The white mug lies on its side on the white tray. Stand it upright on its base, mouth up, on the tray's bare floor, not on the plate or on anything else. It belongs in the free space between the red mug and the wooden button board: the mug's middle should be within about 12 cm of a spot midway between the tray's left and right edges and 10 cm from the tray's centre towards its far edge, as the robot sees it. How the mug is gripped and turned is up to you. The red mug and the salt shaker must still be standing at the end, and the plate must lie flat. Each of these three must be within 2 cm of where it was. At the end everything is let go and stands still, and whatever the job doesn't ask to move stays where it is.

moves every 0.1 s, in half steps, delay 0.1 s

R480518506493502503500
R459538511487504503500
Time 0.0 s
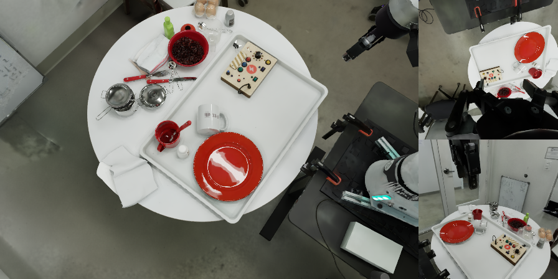C575 R593679354483598505423490437084e676598256

R439556517480504506500
R427568523476506507500
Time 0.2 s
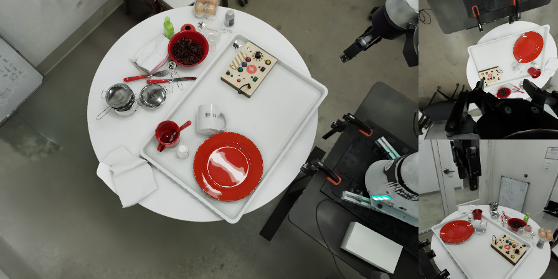C575 R590682354481598502423486438084e674596260

R422568529474506506500
R421564533474506506493
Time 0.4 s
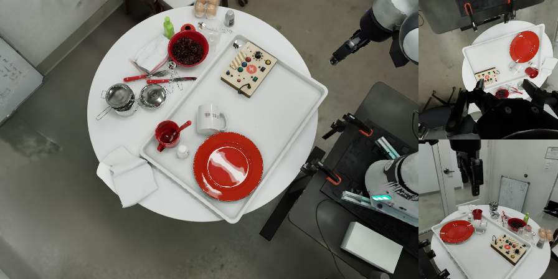C575 R585688355479598496422481440084e670593266

R420562537474504504493
R419562539476504505494
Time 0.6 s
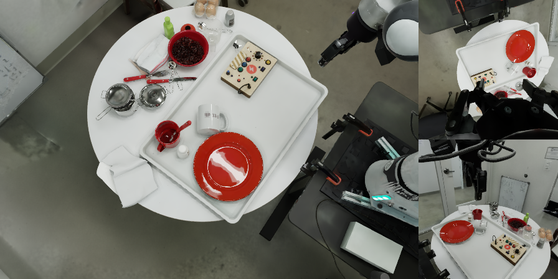C575 R580691356478597492422477442079e666591272

R419562541476504505495
R419564541476504507494
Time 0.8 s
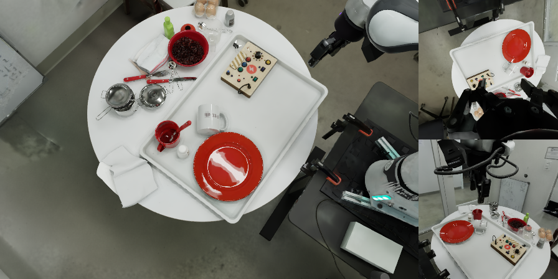C575 R575696357476596486421472445077e660589279

R421564542476502507494
R421566542476502507494
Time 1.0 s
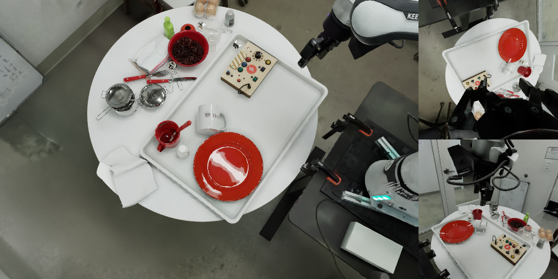C575 R570701358474594480421467449071e653587285

R420566544478502505494
R419568541478504505495
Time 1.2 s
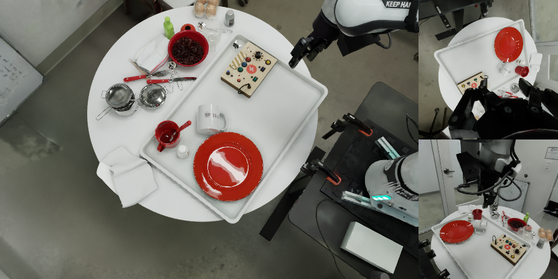C575 R564705360471592475421462452067e645587292

R417568539476502505494
R418566537476502507494
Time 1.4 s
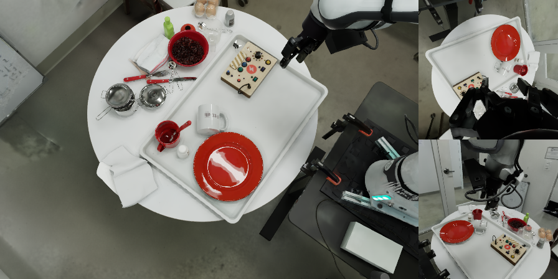C575 R559710362469591471421459455064e637588297

R418566537474502506495
R420566537474502506495
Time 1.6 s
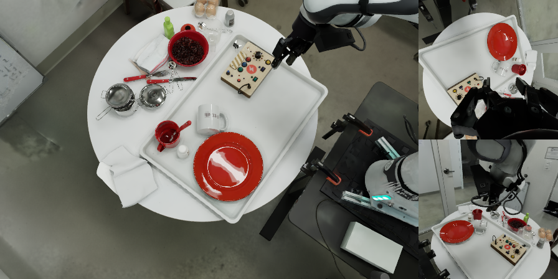C575 R552717364467588465421454460058e627591304

R418566537474502506495
R418566537475502509500
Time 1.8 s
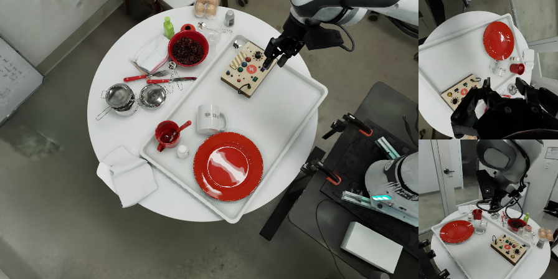C575 R548720365466586461421451463055e621594307

R418568535475502509495
R419568533475502511495
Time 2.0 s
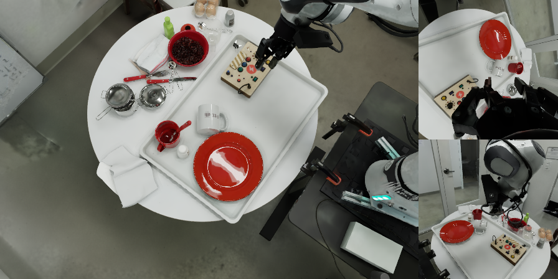C575 R542726367463582456421448468052e613599313

R419568533473502510500
R419570531473502510500
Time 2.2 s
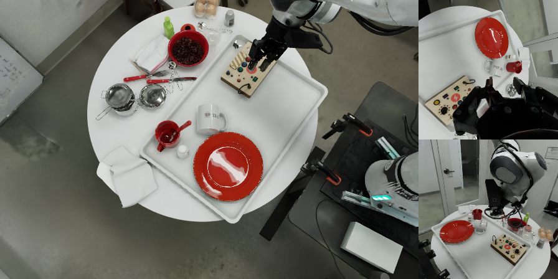C575 R537732368461579452422444472048e607604318

R419570531473502510500
R420572529475504511500
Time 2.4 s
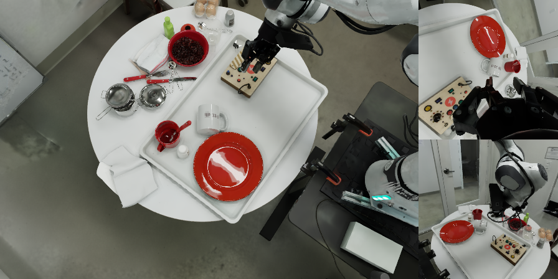C575 R533735369460576448422442475048e604609322

R420572527475504513500
R421572525473504512500
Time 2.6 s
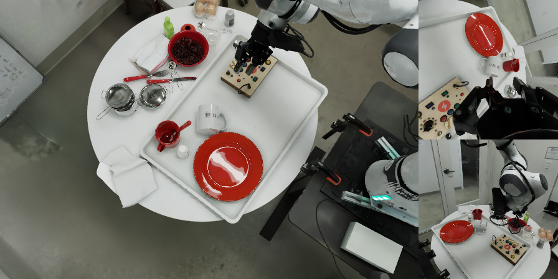C575 R528741370458572445423440480048e600615327

R423572524473504512500
R423574522473504510500
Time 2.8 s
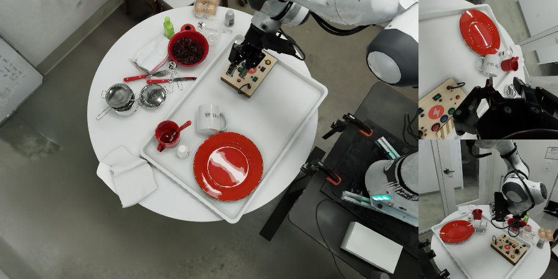C575 R522748370455566440425436485048e596624332

R426576520473506510500
R426576518471506510500
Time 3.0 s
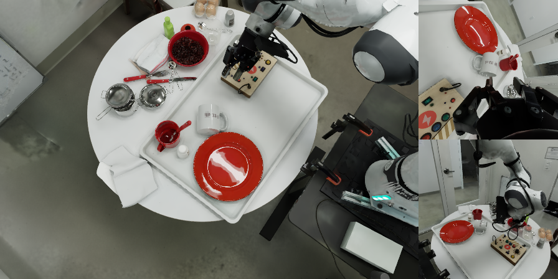C575 R519752371454563438426434488048e595630336

R431574513475506509500
R440568511478504507500
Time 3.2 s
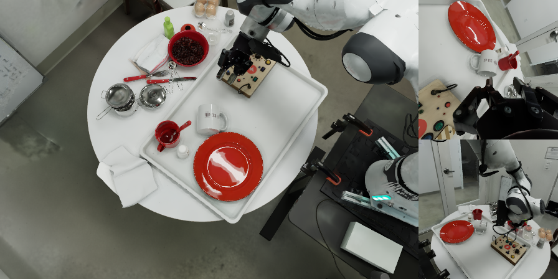C575 R514758371452559435427432493048e593637339

R447558509483504504500
R455544508485504505500
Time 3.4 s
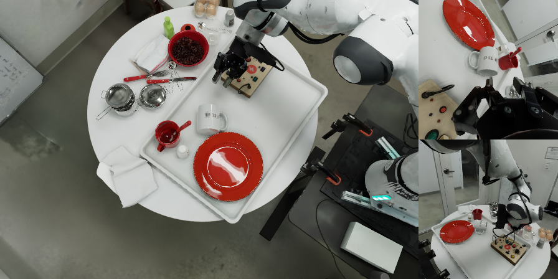C575 R510766370450555433428431497048e591646342

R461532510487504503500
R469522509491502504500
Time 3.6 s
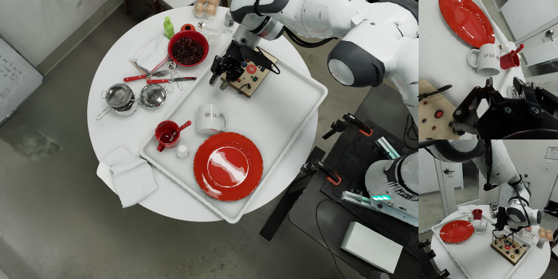C575 R509769370450553432428430499048e591650343

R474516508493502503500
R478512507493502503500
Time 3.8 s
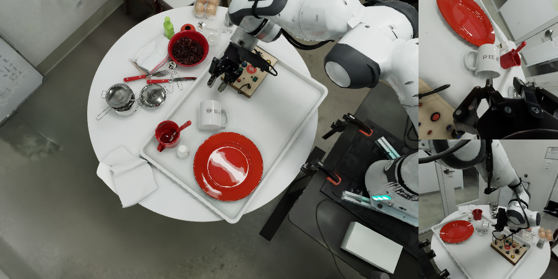C575 R507772370450552431429430499048e590654344

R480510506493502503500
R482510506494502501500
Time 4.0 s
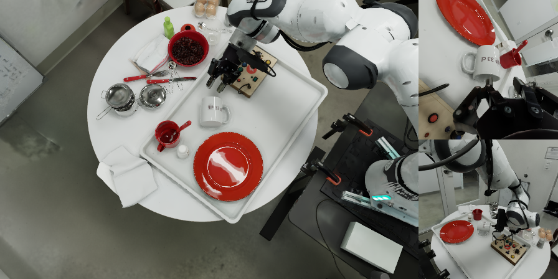C575 R506772369450552431429430499048e590655344

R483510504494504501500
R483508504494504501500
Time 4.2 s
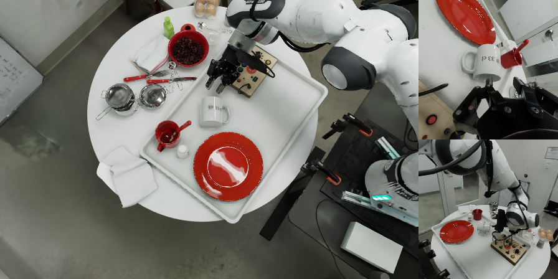C575 R506774369450552431429430499048e590657344

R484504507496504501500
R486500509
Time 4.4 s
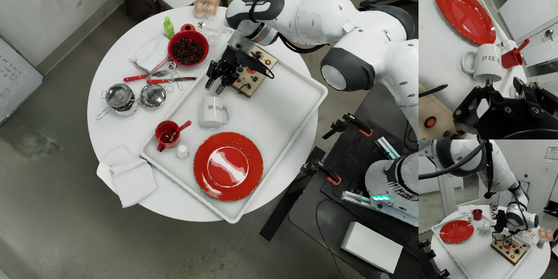C575 R505775369449552431429430500048e590658344

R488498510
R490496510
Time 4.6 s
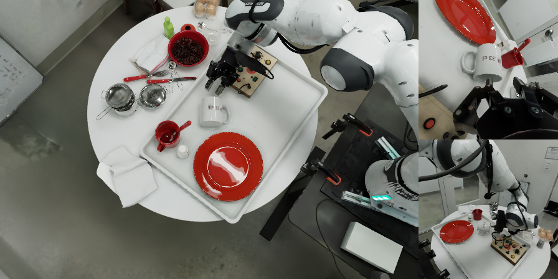C575 R505775368449551431429430500048e590658344

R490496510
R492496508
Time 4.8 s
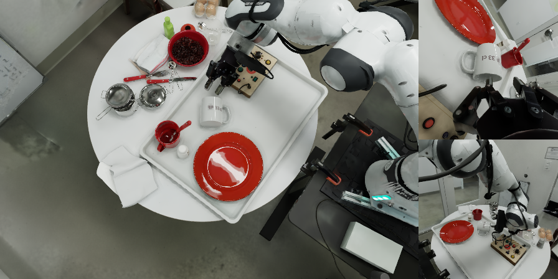C575 R504775369449551431429430501048e590658344

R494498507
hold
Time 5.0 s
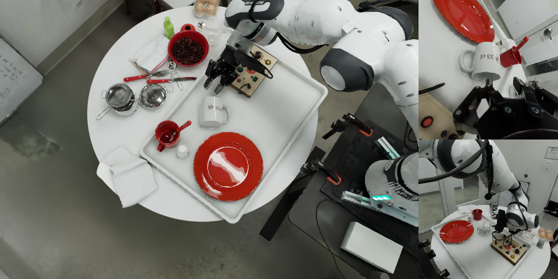C575 R504775370448551431429430501048e590659344

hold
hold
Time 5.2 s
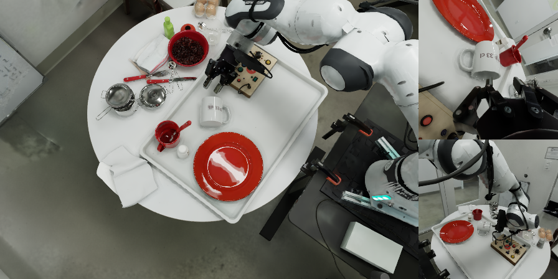C575 R504775370448551431429430502048e590660344

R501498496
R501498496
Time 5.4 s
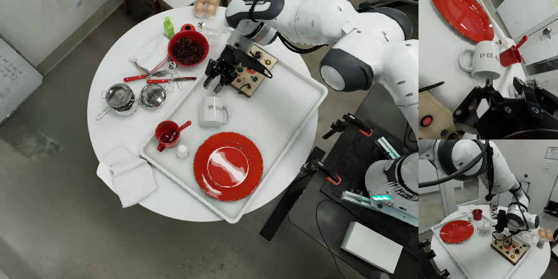C575 R504775370448550431429430502048e590660345

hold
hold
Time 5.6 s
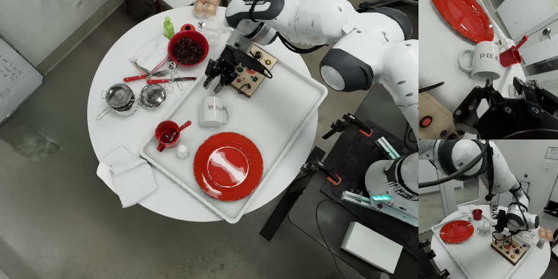C575 R504775370448550431429430502048e590660345

hold
R494510492506506499480
R485524484512512501480
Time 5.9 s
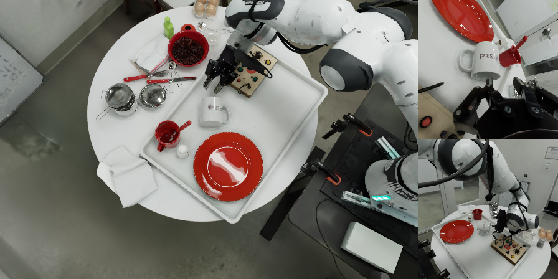C575 R503775370448550431429429502047e590660344

R479532475513512499482
R481534465513506499491
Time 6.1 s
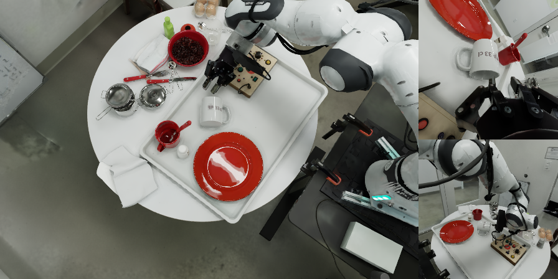C575 R501777369445551434430429505028e589660344

R486526464511502498500
R493518476511500498500
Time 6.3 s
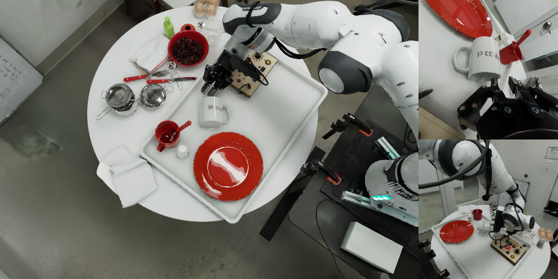C575 R499778367444551435429429505028e589660343

R498514483508500500500
R501514488508500500500
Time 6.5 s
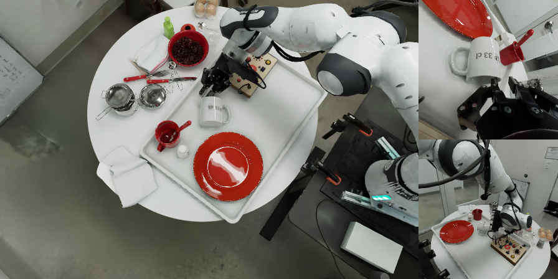C575 R498779365445552435429430504028e588660342

R501516488508500500500
R501518488508500500500
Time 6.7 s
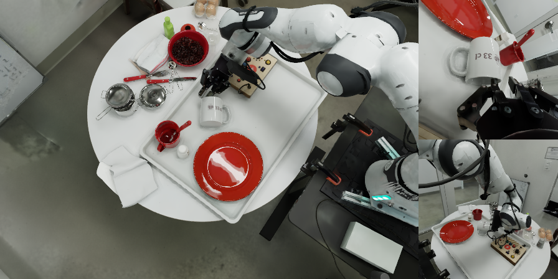C575 R497780364444552435429430504028e587660342

R497520485508500500500
R495520485506500499500
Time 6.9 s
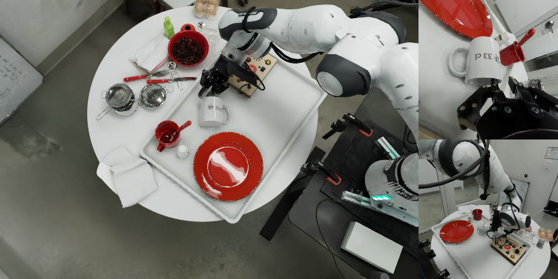C575 R497780364444552436429430504028e587660342

R499518487506500499500
R500516492508500500491
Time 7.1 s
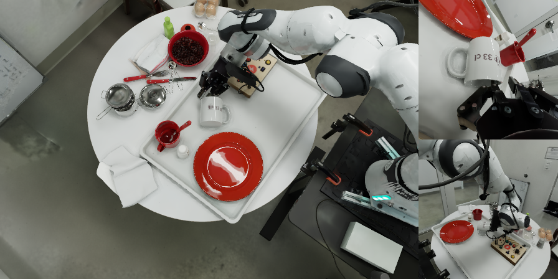C575 R496781363444552435429430504028e587660341

R503514497508500500491
R505512497508500502493
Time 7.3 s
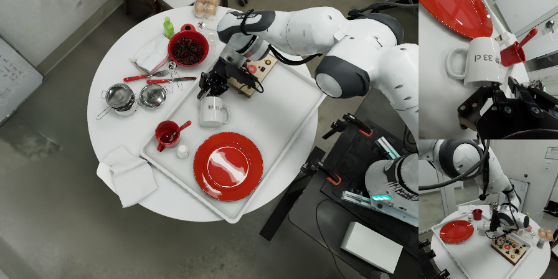C575 R496781362444552436429430504018e587661341

R505510497508500502500
R505508497506500501500
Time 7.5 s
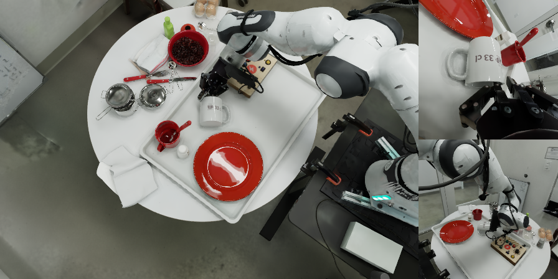C575 R496782363444553436429430504018e586661341

R505506495
R505504497
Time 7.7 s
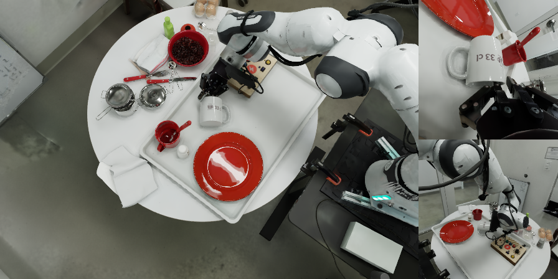C575 R496783362444553437429429503018e586661341

R503500497
R502496498
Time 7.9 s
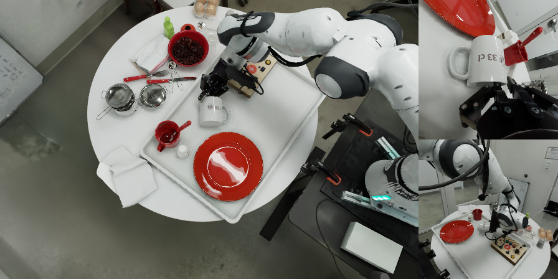C575 R496783362444554437429429503018e586661341

R502494500
R502492500500500500481
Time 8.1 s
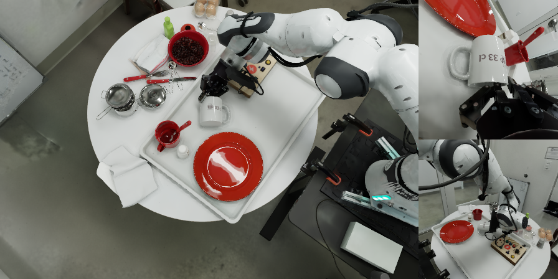C575 R497783362444554437429429503018e586660341

R502494500500500500481
R502496500500500500484
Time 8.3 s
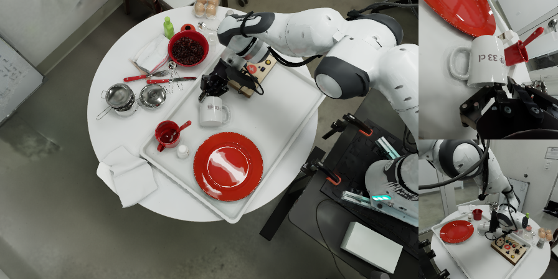C575 R496783362444554437429429503013e586660341

R502498498500498498490
R502498498500498500490
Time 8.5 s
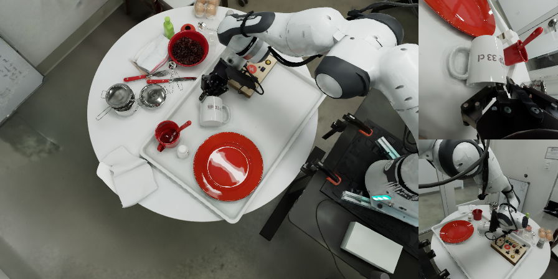C575 R496783362444554437429429502010e586660341

R500498498500498500490
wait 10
R503484507502498502490
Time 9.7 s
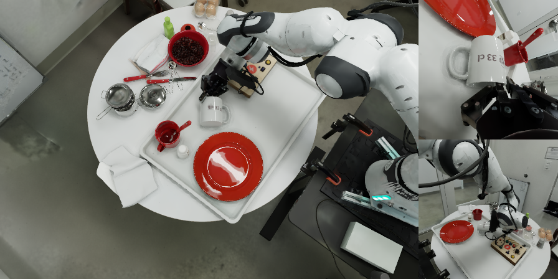C575 R496783362444554437429429502010e586660341

R506468512503496505490
R505460507513488513490
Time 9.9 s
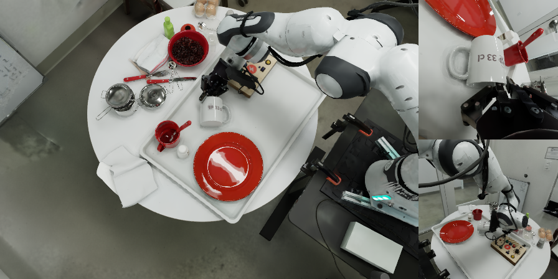C575 R497782362444555437430429501010e586659341

R504454501520480521490
R503454495524474528490
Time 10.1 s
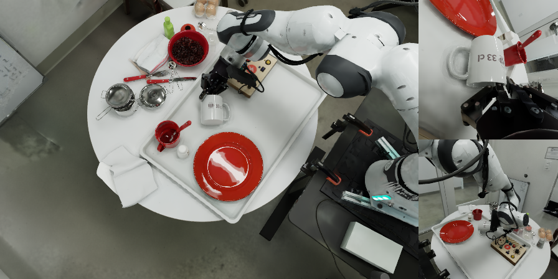C575 R497779363445555437433426493010e586657340

R505458489528472531490
R505462485528470531490
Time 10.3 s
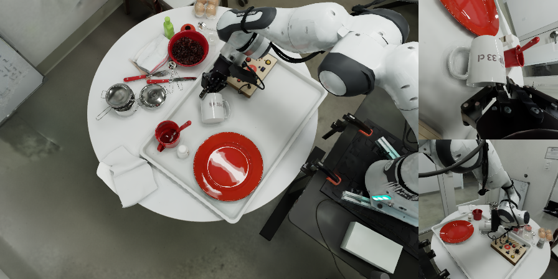C575 R497777363446556437438423486010e587655340

R506464483530470531490
R505466485530470531490
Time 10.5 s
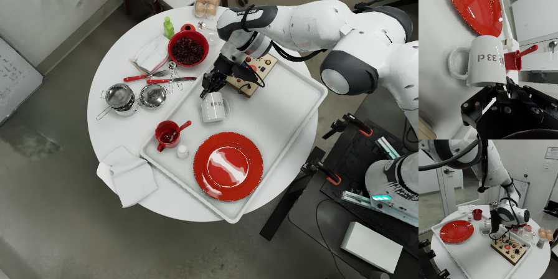C575 R498774362447556437448419473010e587652340

R505468487531470534490
R505470487531472534490
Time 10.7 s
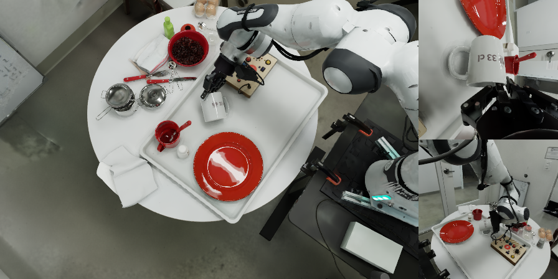C575 R498773361447557436455418465010e587650339

R507470487531472534490
R509472488531472534490
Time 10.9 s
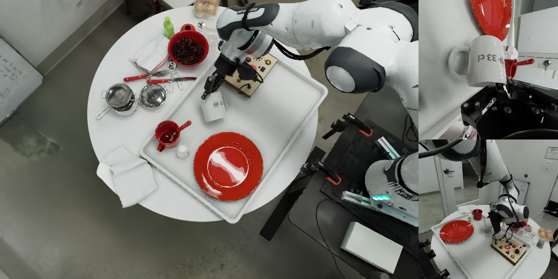C575 R498771359448557437465418455010e588647339

R511472488533472534490
R512472490533472534490
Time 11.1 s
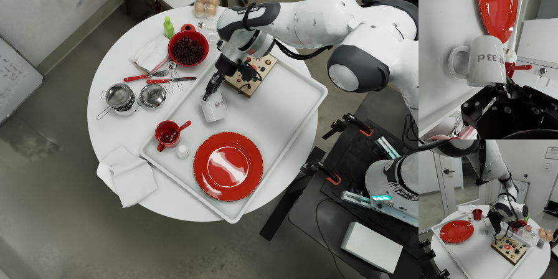C575 R499769358448558437478420444010e588644338

R512472490533472534490
R514474491533472534490
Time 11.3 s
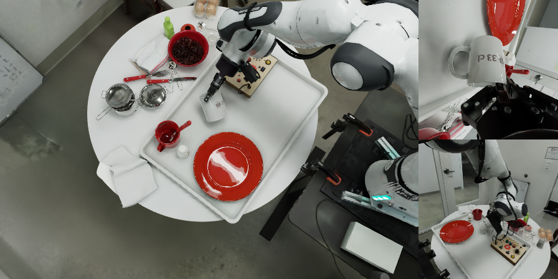C575 R500768357449559437489423437010e589642338

R514476491533472534490
R516478493533472534490
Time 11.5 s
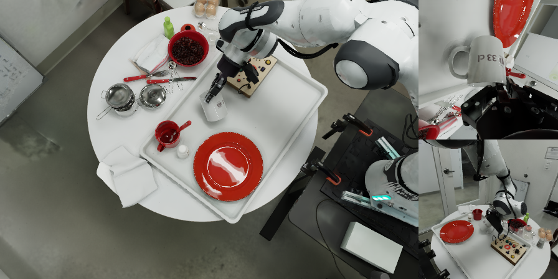C575 R501767356449559438498427432010e590640338

R516480493533472534490
R517482496533472534490
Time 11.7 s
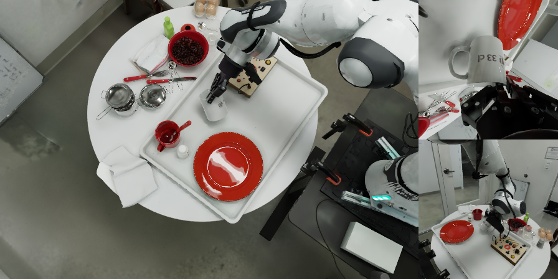C575 R503766355449560439512434426010e591638337

R517482496533472534490
R519486498533470534490
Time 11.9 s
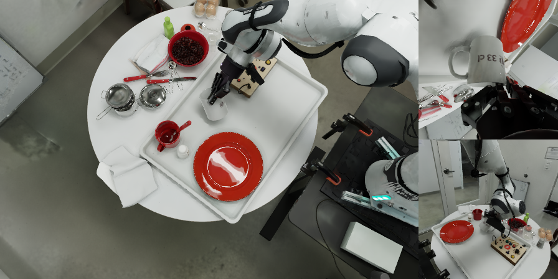C575 R504765354449560439521440423010e591636337

R518488500533470534490
R518496502535470535490
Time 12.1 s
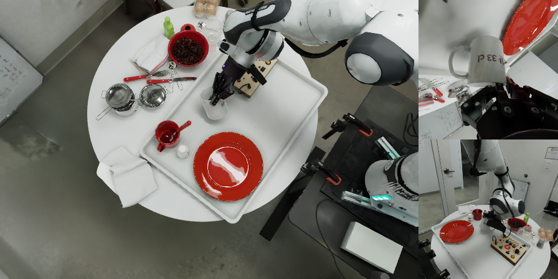C575 R506765353449561439532448421010e592635337

R518500504535472535490
R518506504535472535490
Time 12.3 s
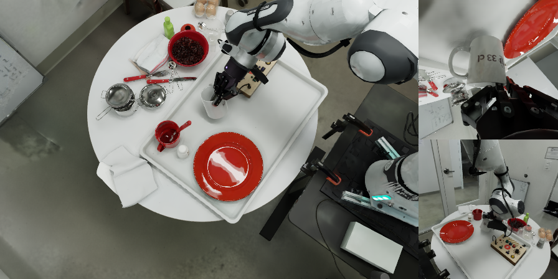C575 R508765353449562441544460420010e594633337

R516508504535472537490
R513510505533472534490
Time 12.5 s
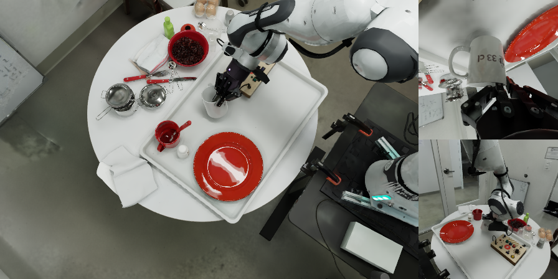C575 R509766353448562441551468421010e594633338

R511510507530474531490
R506508508525480526490
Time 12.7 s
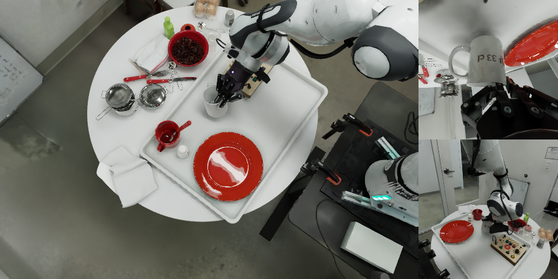C575 R511768352448563442560478423010e595633338

R502508509519486523490
R500510510516490518490
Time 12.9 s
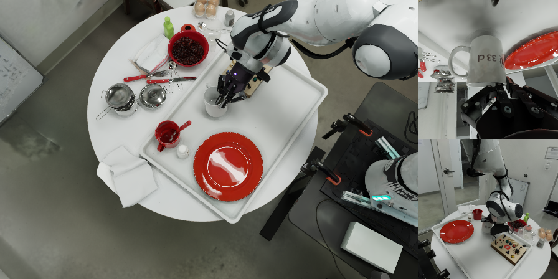C575 R512769352448563442565485426010e596633339

R497512512514492518490
R495516513515492516490
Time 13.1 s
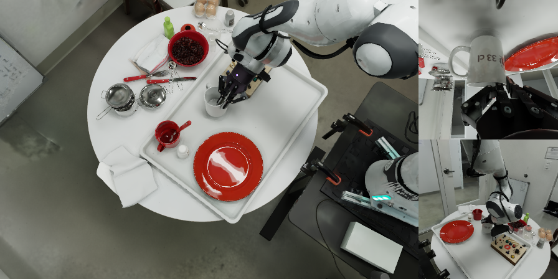C575 R513770352448563442569491428010e596633339

R491512514511496513490
R489510514508498510490
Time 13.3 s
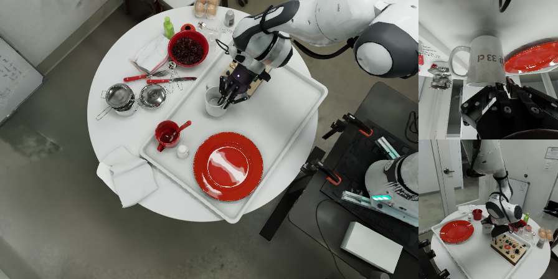C575 R514770352448563443570494429010e596633340

R487506513505502507490
R485506513503502507490
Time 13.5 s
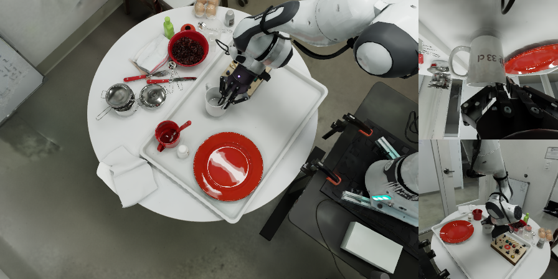C575 R514770352448563443571495430010e596633340

R485506513503502507490
R485506513503502507490
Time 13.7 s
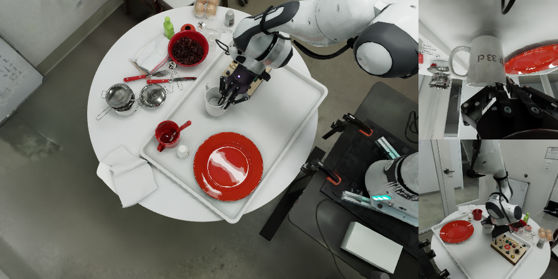C575 R514771352448563443571496430010e596633340

R487504513503504507490
R487504511
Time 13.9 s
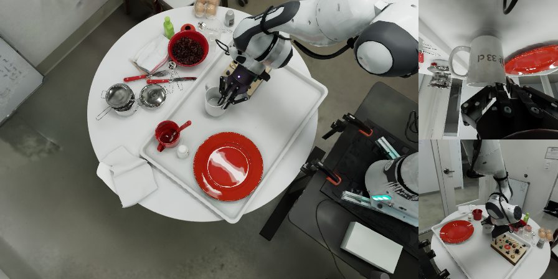C575 R514771352447563443571497430010e597633340

R488502510
R490502506
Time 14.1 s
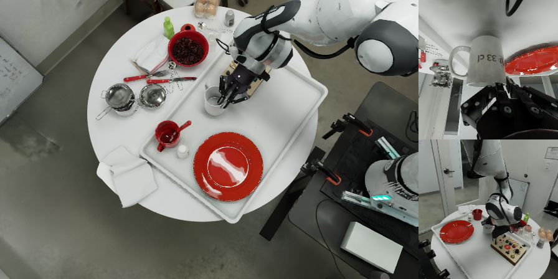C575 R513771353445563444571498429010e597634341

R493500503
hold
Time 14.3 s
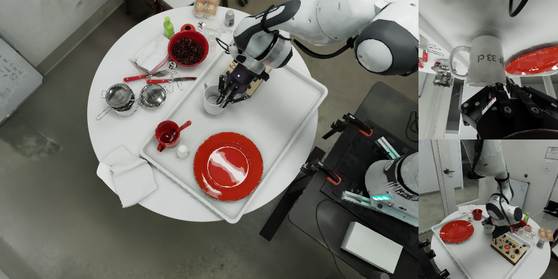C575 R513771354445562445570499429010e597634341

hold
hold
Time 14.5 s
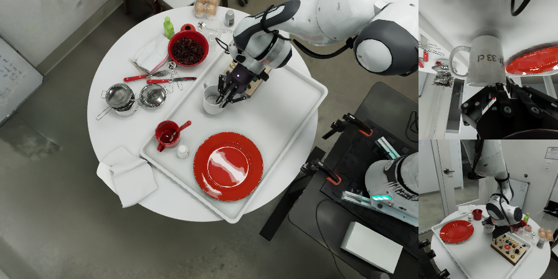C575 R512771354445562445570499429010e597635341

hold
R502510498
R502520498
R500526498
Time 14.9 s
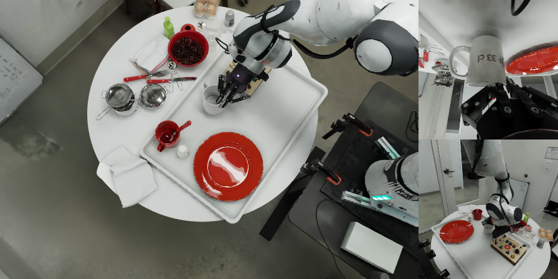C575 R512771354445562445570499429010e597635341

R500522498
R498522500
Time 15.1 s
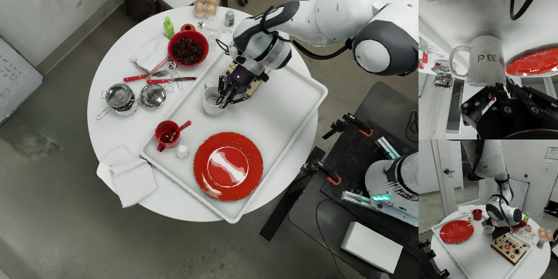C575 R513774353445562445570499429010e597636342

R498520502
R498520502
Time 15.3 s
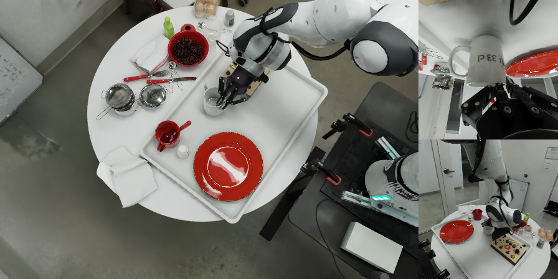C575 R513775353445562445570499429010e596637342

R498520502
R498518502
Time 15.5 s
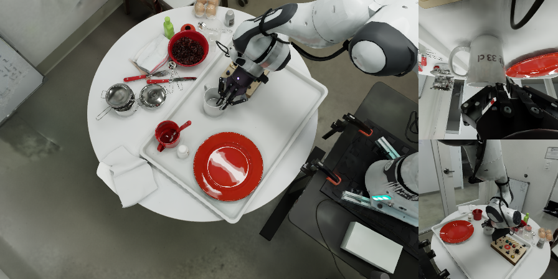C575 R513776353445562445570499429010e596638343

R498512502
R498508500
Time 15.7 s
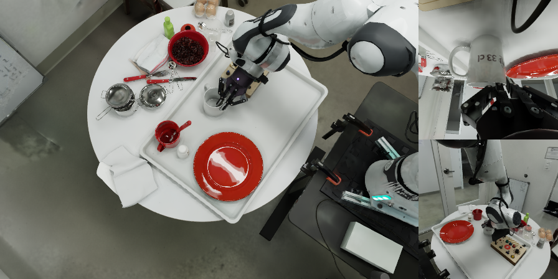C575 R512777354445562445570499429010e596639343

R498508500
R500508498
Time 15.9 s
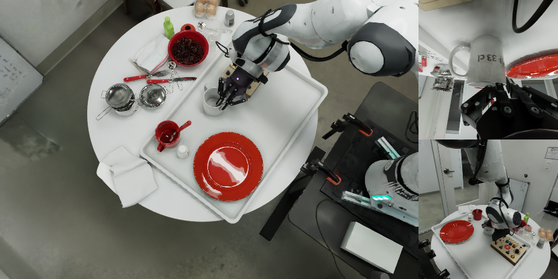C575 R512777354445562445570499429010e596639343

R500508498
R500508498
R500508498
R500508498
R500508498
R500508498
R500508498
R500508498
R500508498
R500504498500498498518
R500502498500498498518
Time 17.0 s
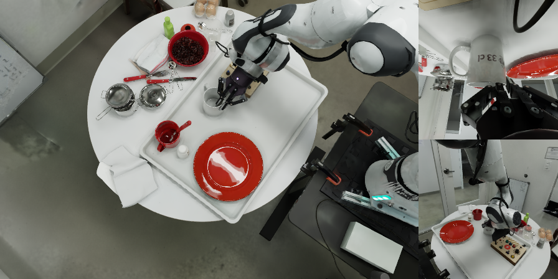C575 R512777354444562445570499429010e596639343

R500502498500498498521
R504500499500498498513
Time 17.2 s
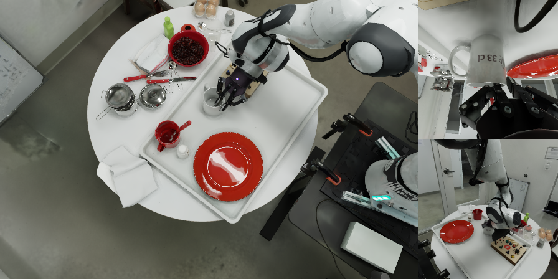C575 R512777353445562445570499429022e596639343

R506494501500500498505
R505492503
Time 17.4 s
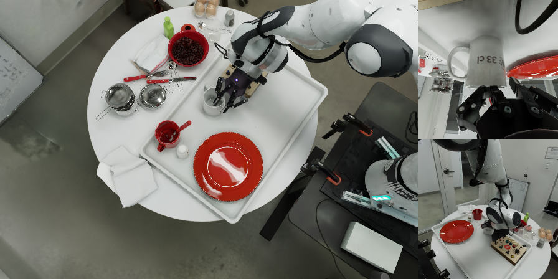C575 R512778353445562444570499429032e595640343

R505490503
R505490503
R506490501
R506492501
R508492500
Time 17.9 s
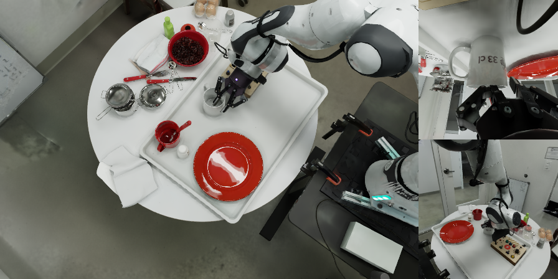C575 R511778354445562445570499429032e595640343

R509494498
R519476506498500498512
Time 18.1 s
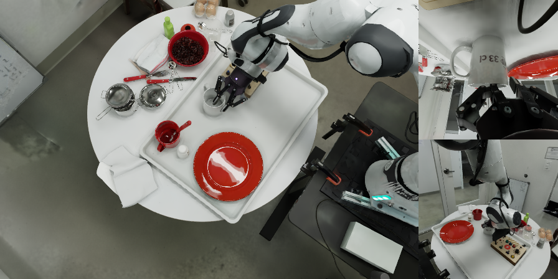C575 R511777354444562445570500429032e596640343

R531458515498500498512
R542422530498500498510
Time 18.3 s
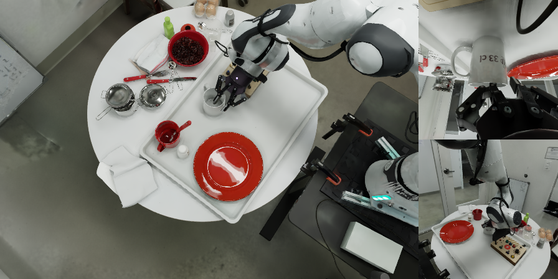C575 R513776355445563446570499429042e596638342

R551392538
R550366534
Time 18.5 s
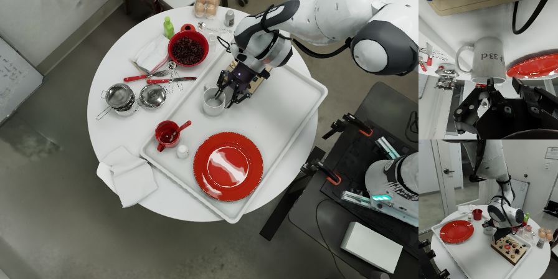C575 R515772358445564446570500429044e598635342

R546352525
R538354513
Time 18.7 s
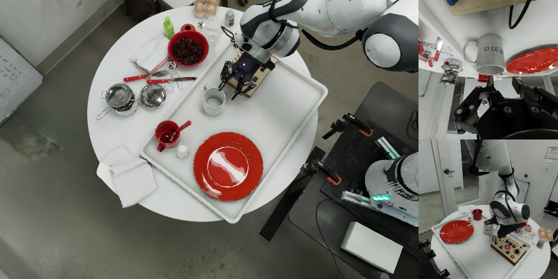C575 R518763362445564446570500428044e601629341

R534360506
R526404496
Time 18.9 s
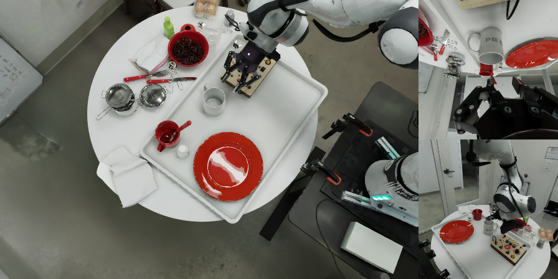C575 R520752365445564446570500428044e605622338

R519446488
R514480485
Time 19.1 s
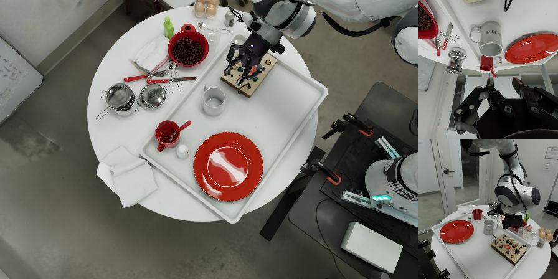C575 R521744366445564447570500428044e608617335

R510500484494498501500
R507504487494498501500
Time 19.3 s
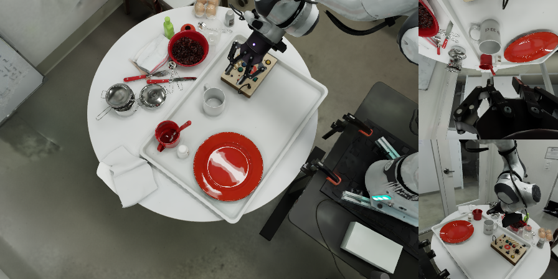C575 R522742365445564447570500428044e608615334

R504502493
hold
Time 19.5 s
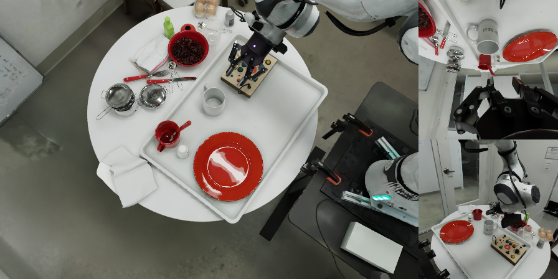C575 R522743364445564446570499428044e608615334

hold
hold
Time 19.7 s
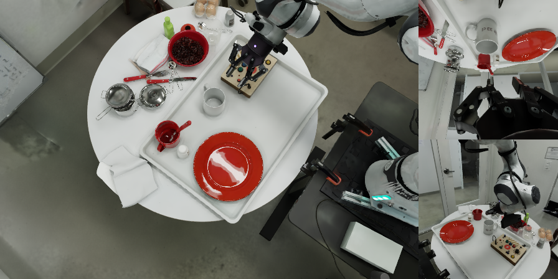C575 R523743364445563445570498429044e609615335

R498502502
R496502501
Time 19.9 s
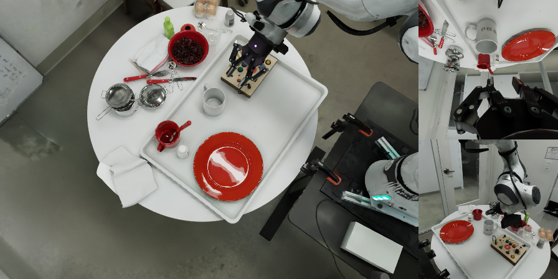C575 R523742364445563445570498429044e609615335

R495502503
R495502503
R495502503
R495500503
R496500501
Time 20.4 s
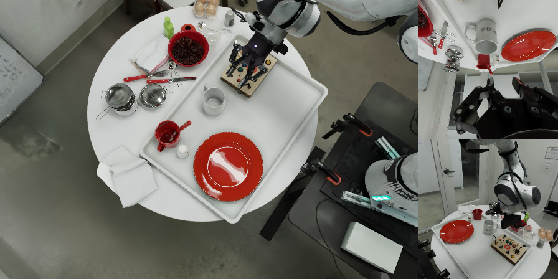C575 R523743364445563444570498429044e609615335

hold
hold
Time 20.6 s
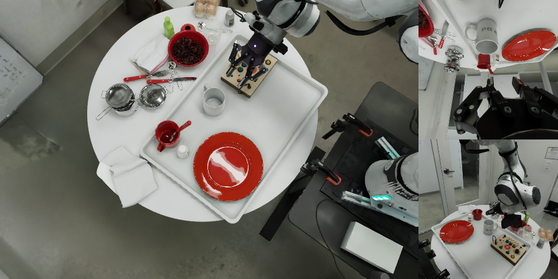C575 R523743364445562444570498429044e609616335

hold
hold
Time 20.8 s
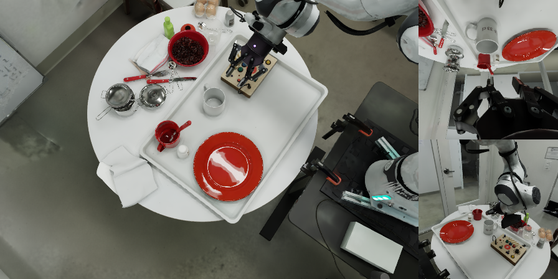C575 R522743364445562444570498429044e609616335

hold
hold
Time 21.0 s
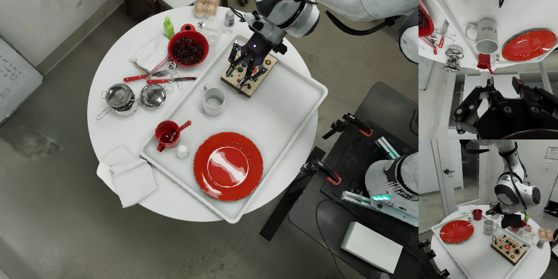C575 R522743364445562444570498429044e609616335

hold
hold
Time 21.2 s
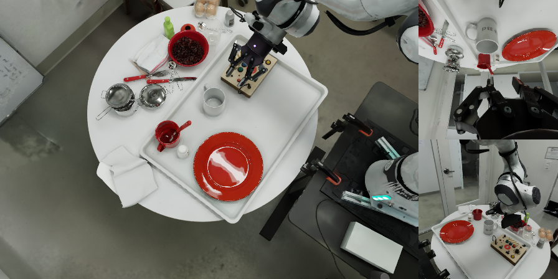C575 R522743364445562444570498429044e609616335

hold
hold
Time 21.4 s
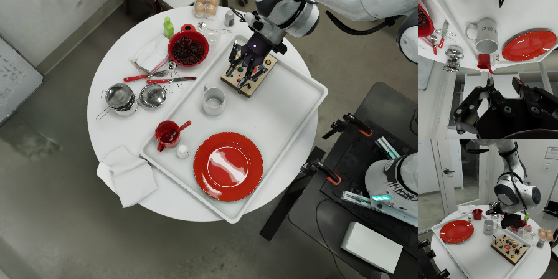C575 R522743364445562444570498429044e609616335

hold
hold
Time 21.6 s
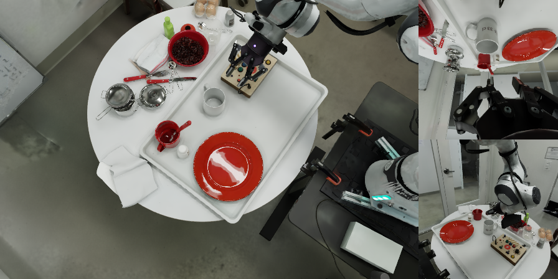C575 R522743364445562444570498429044e609616335

hold
hold
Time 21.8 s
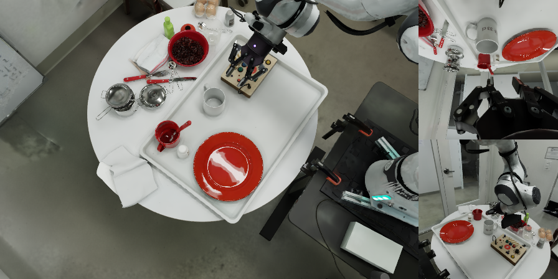C575 R522743364445562444570498429044e609616335

done
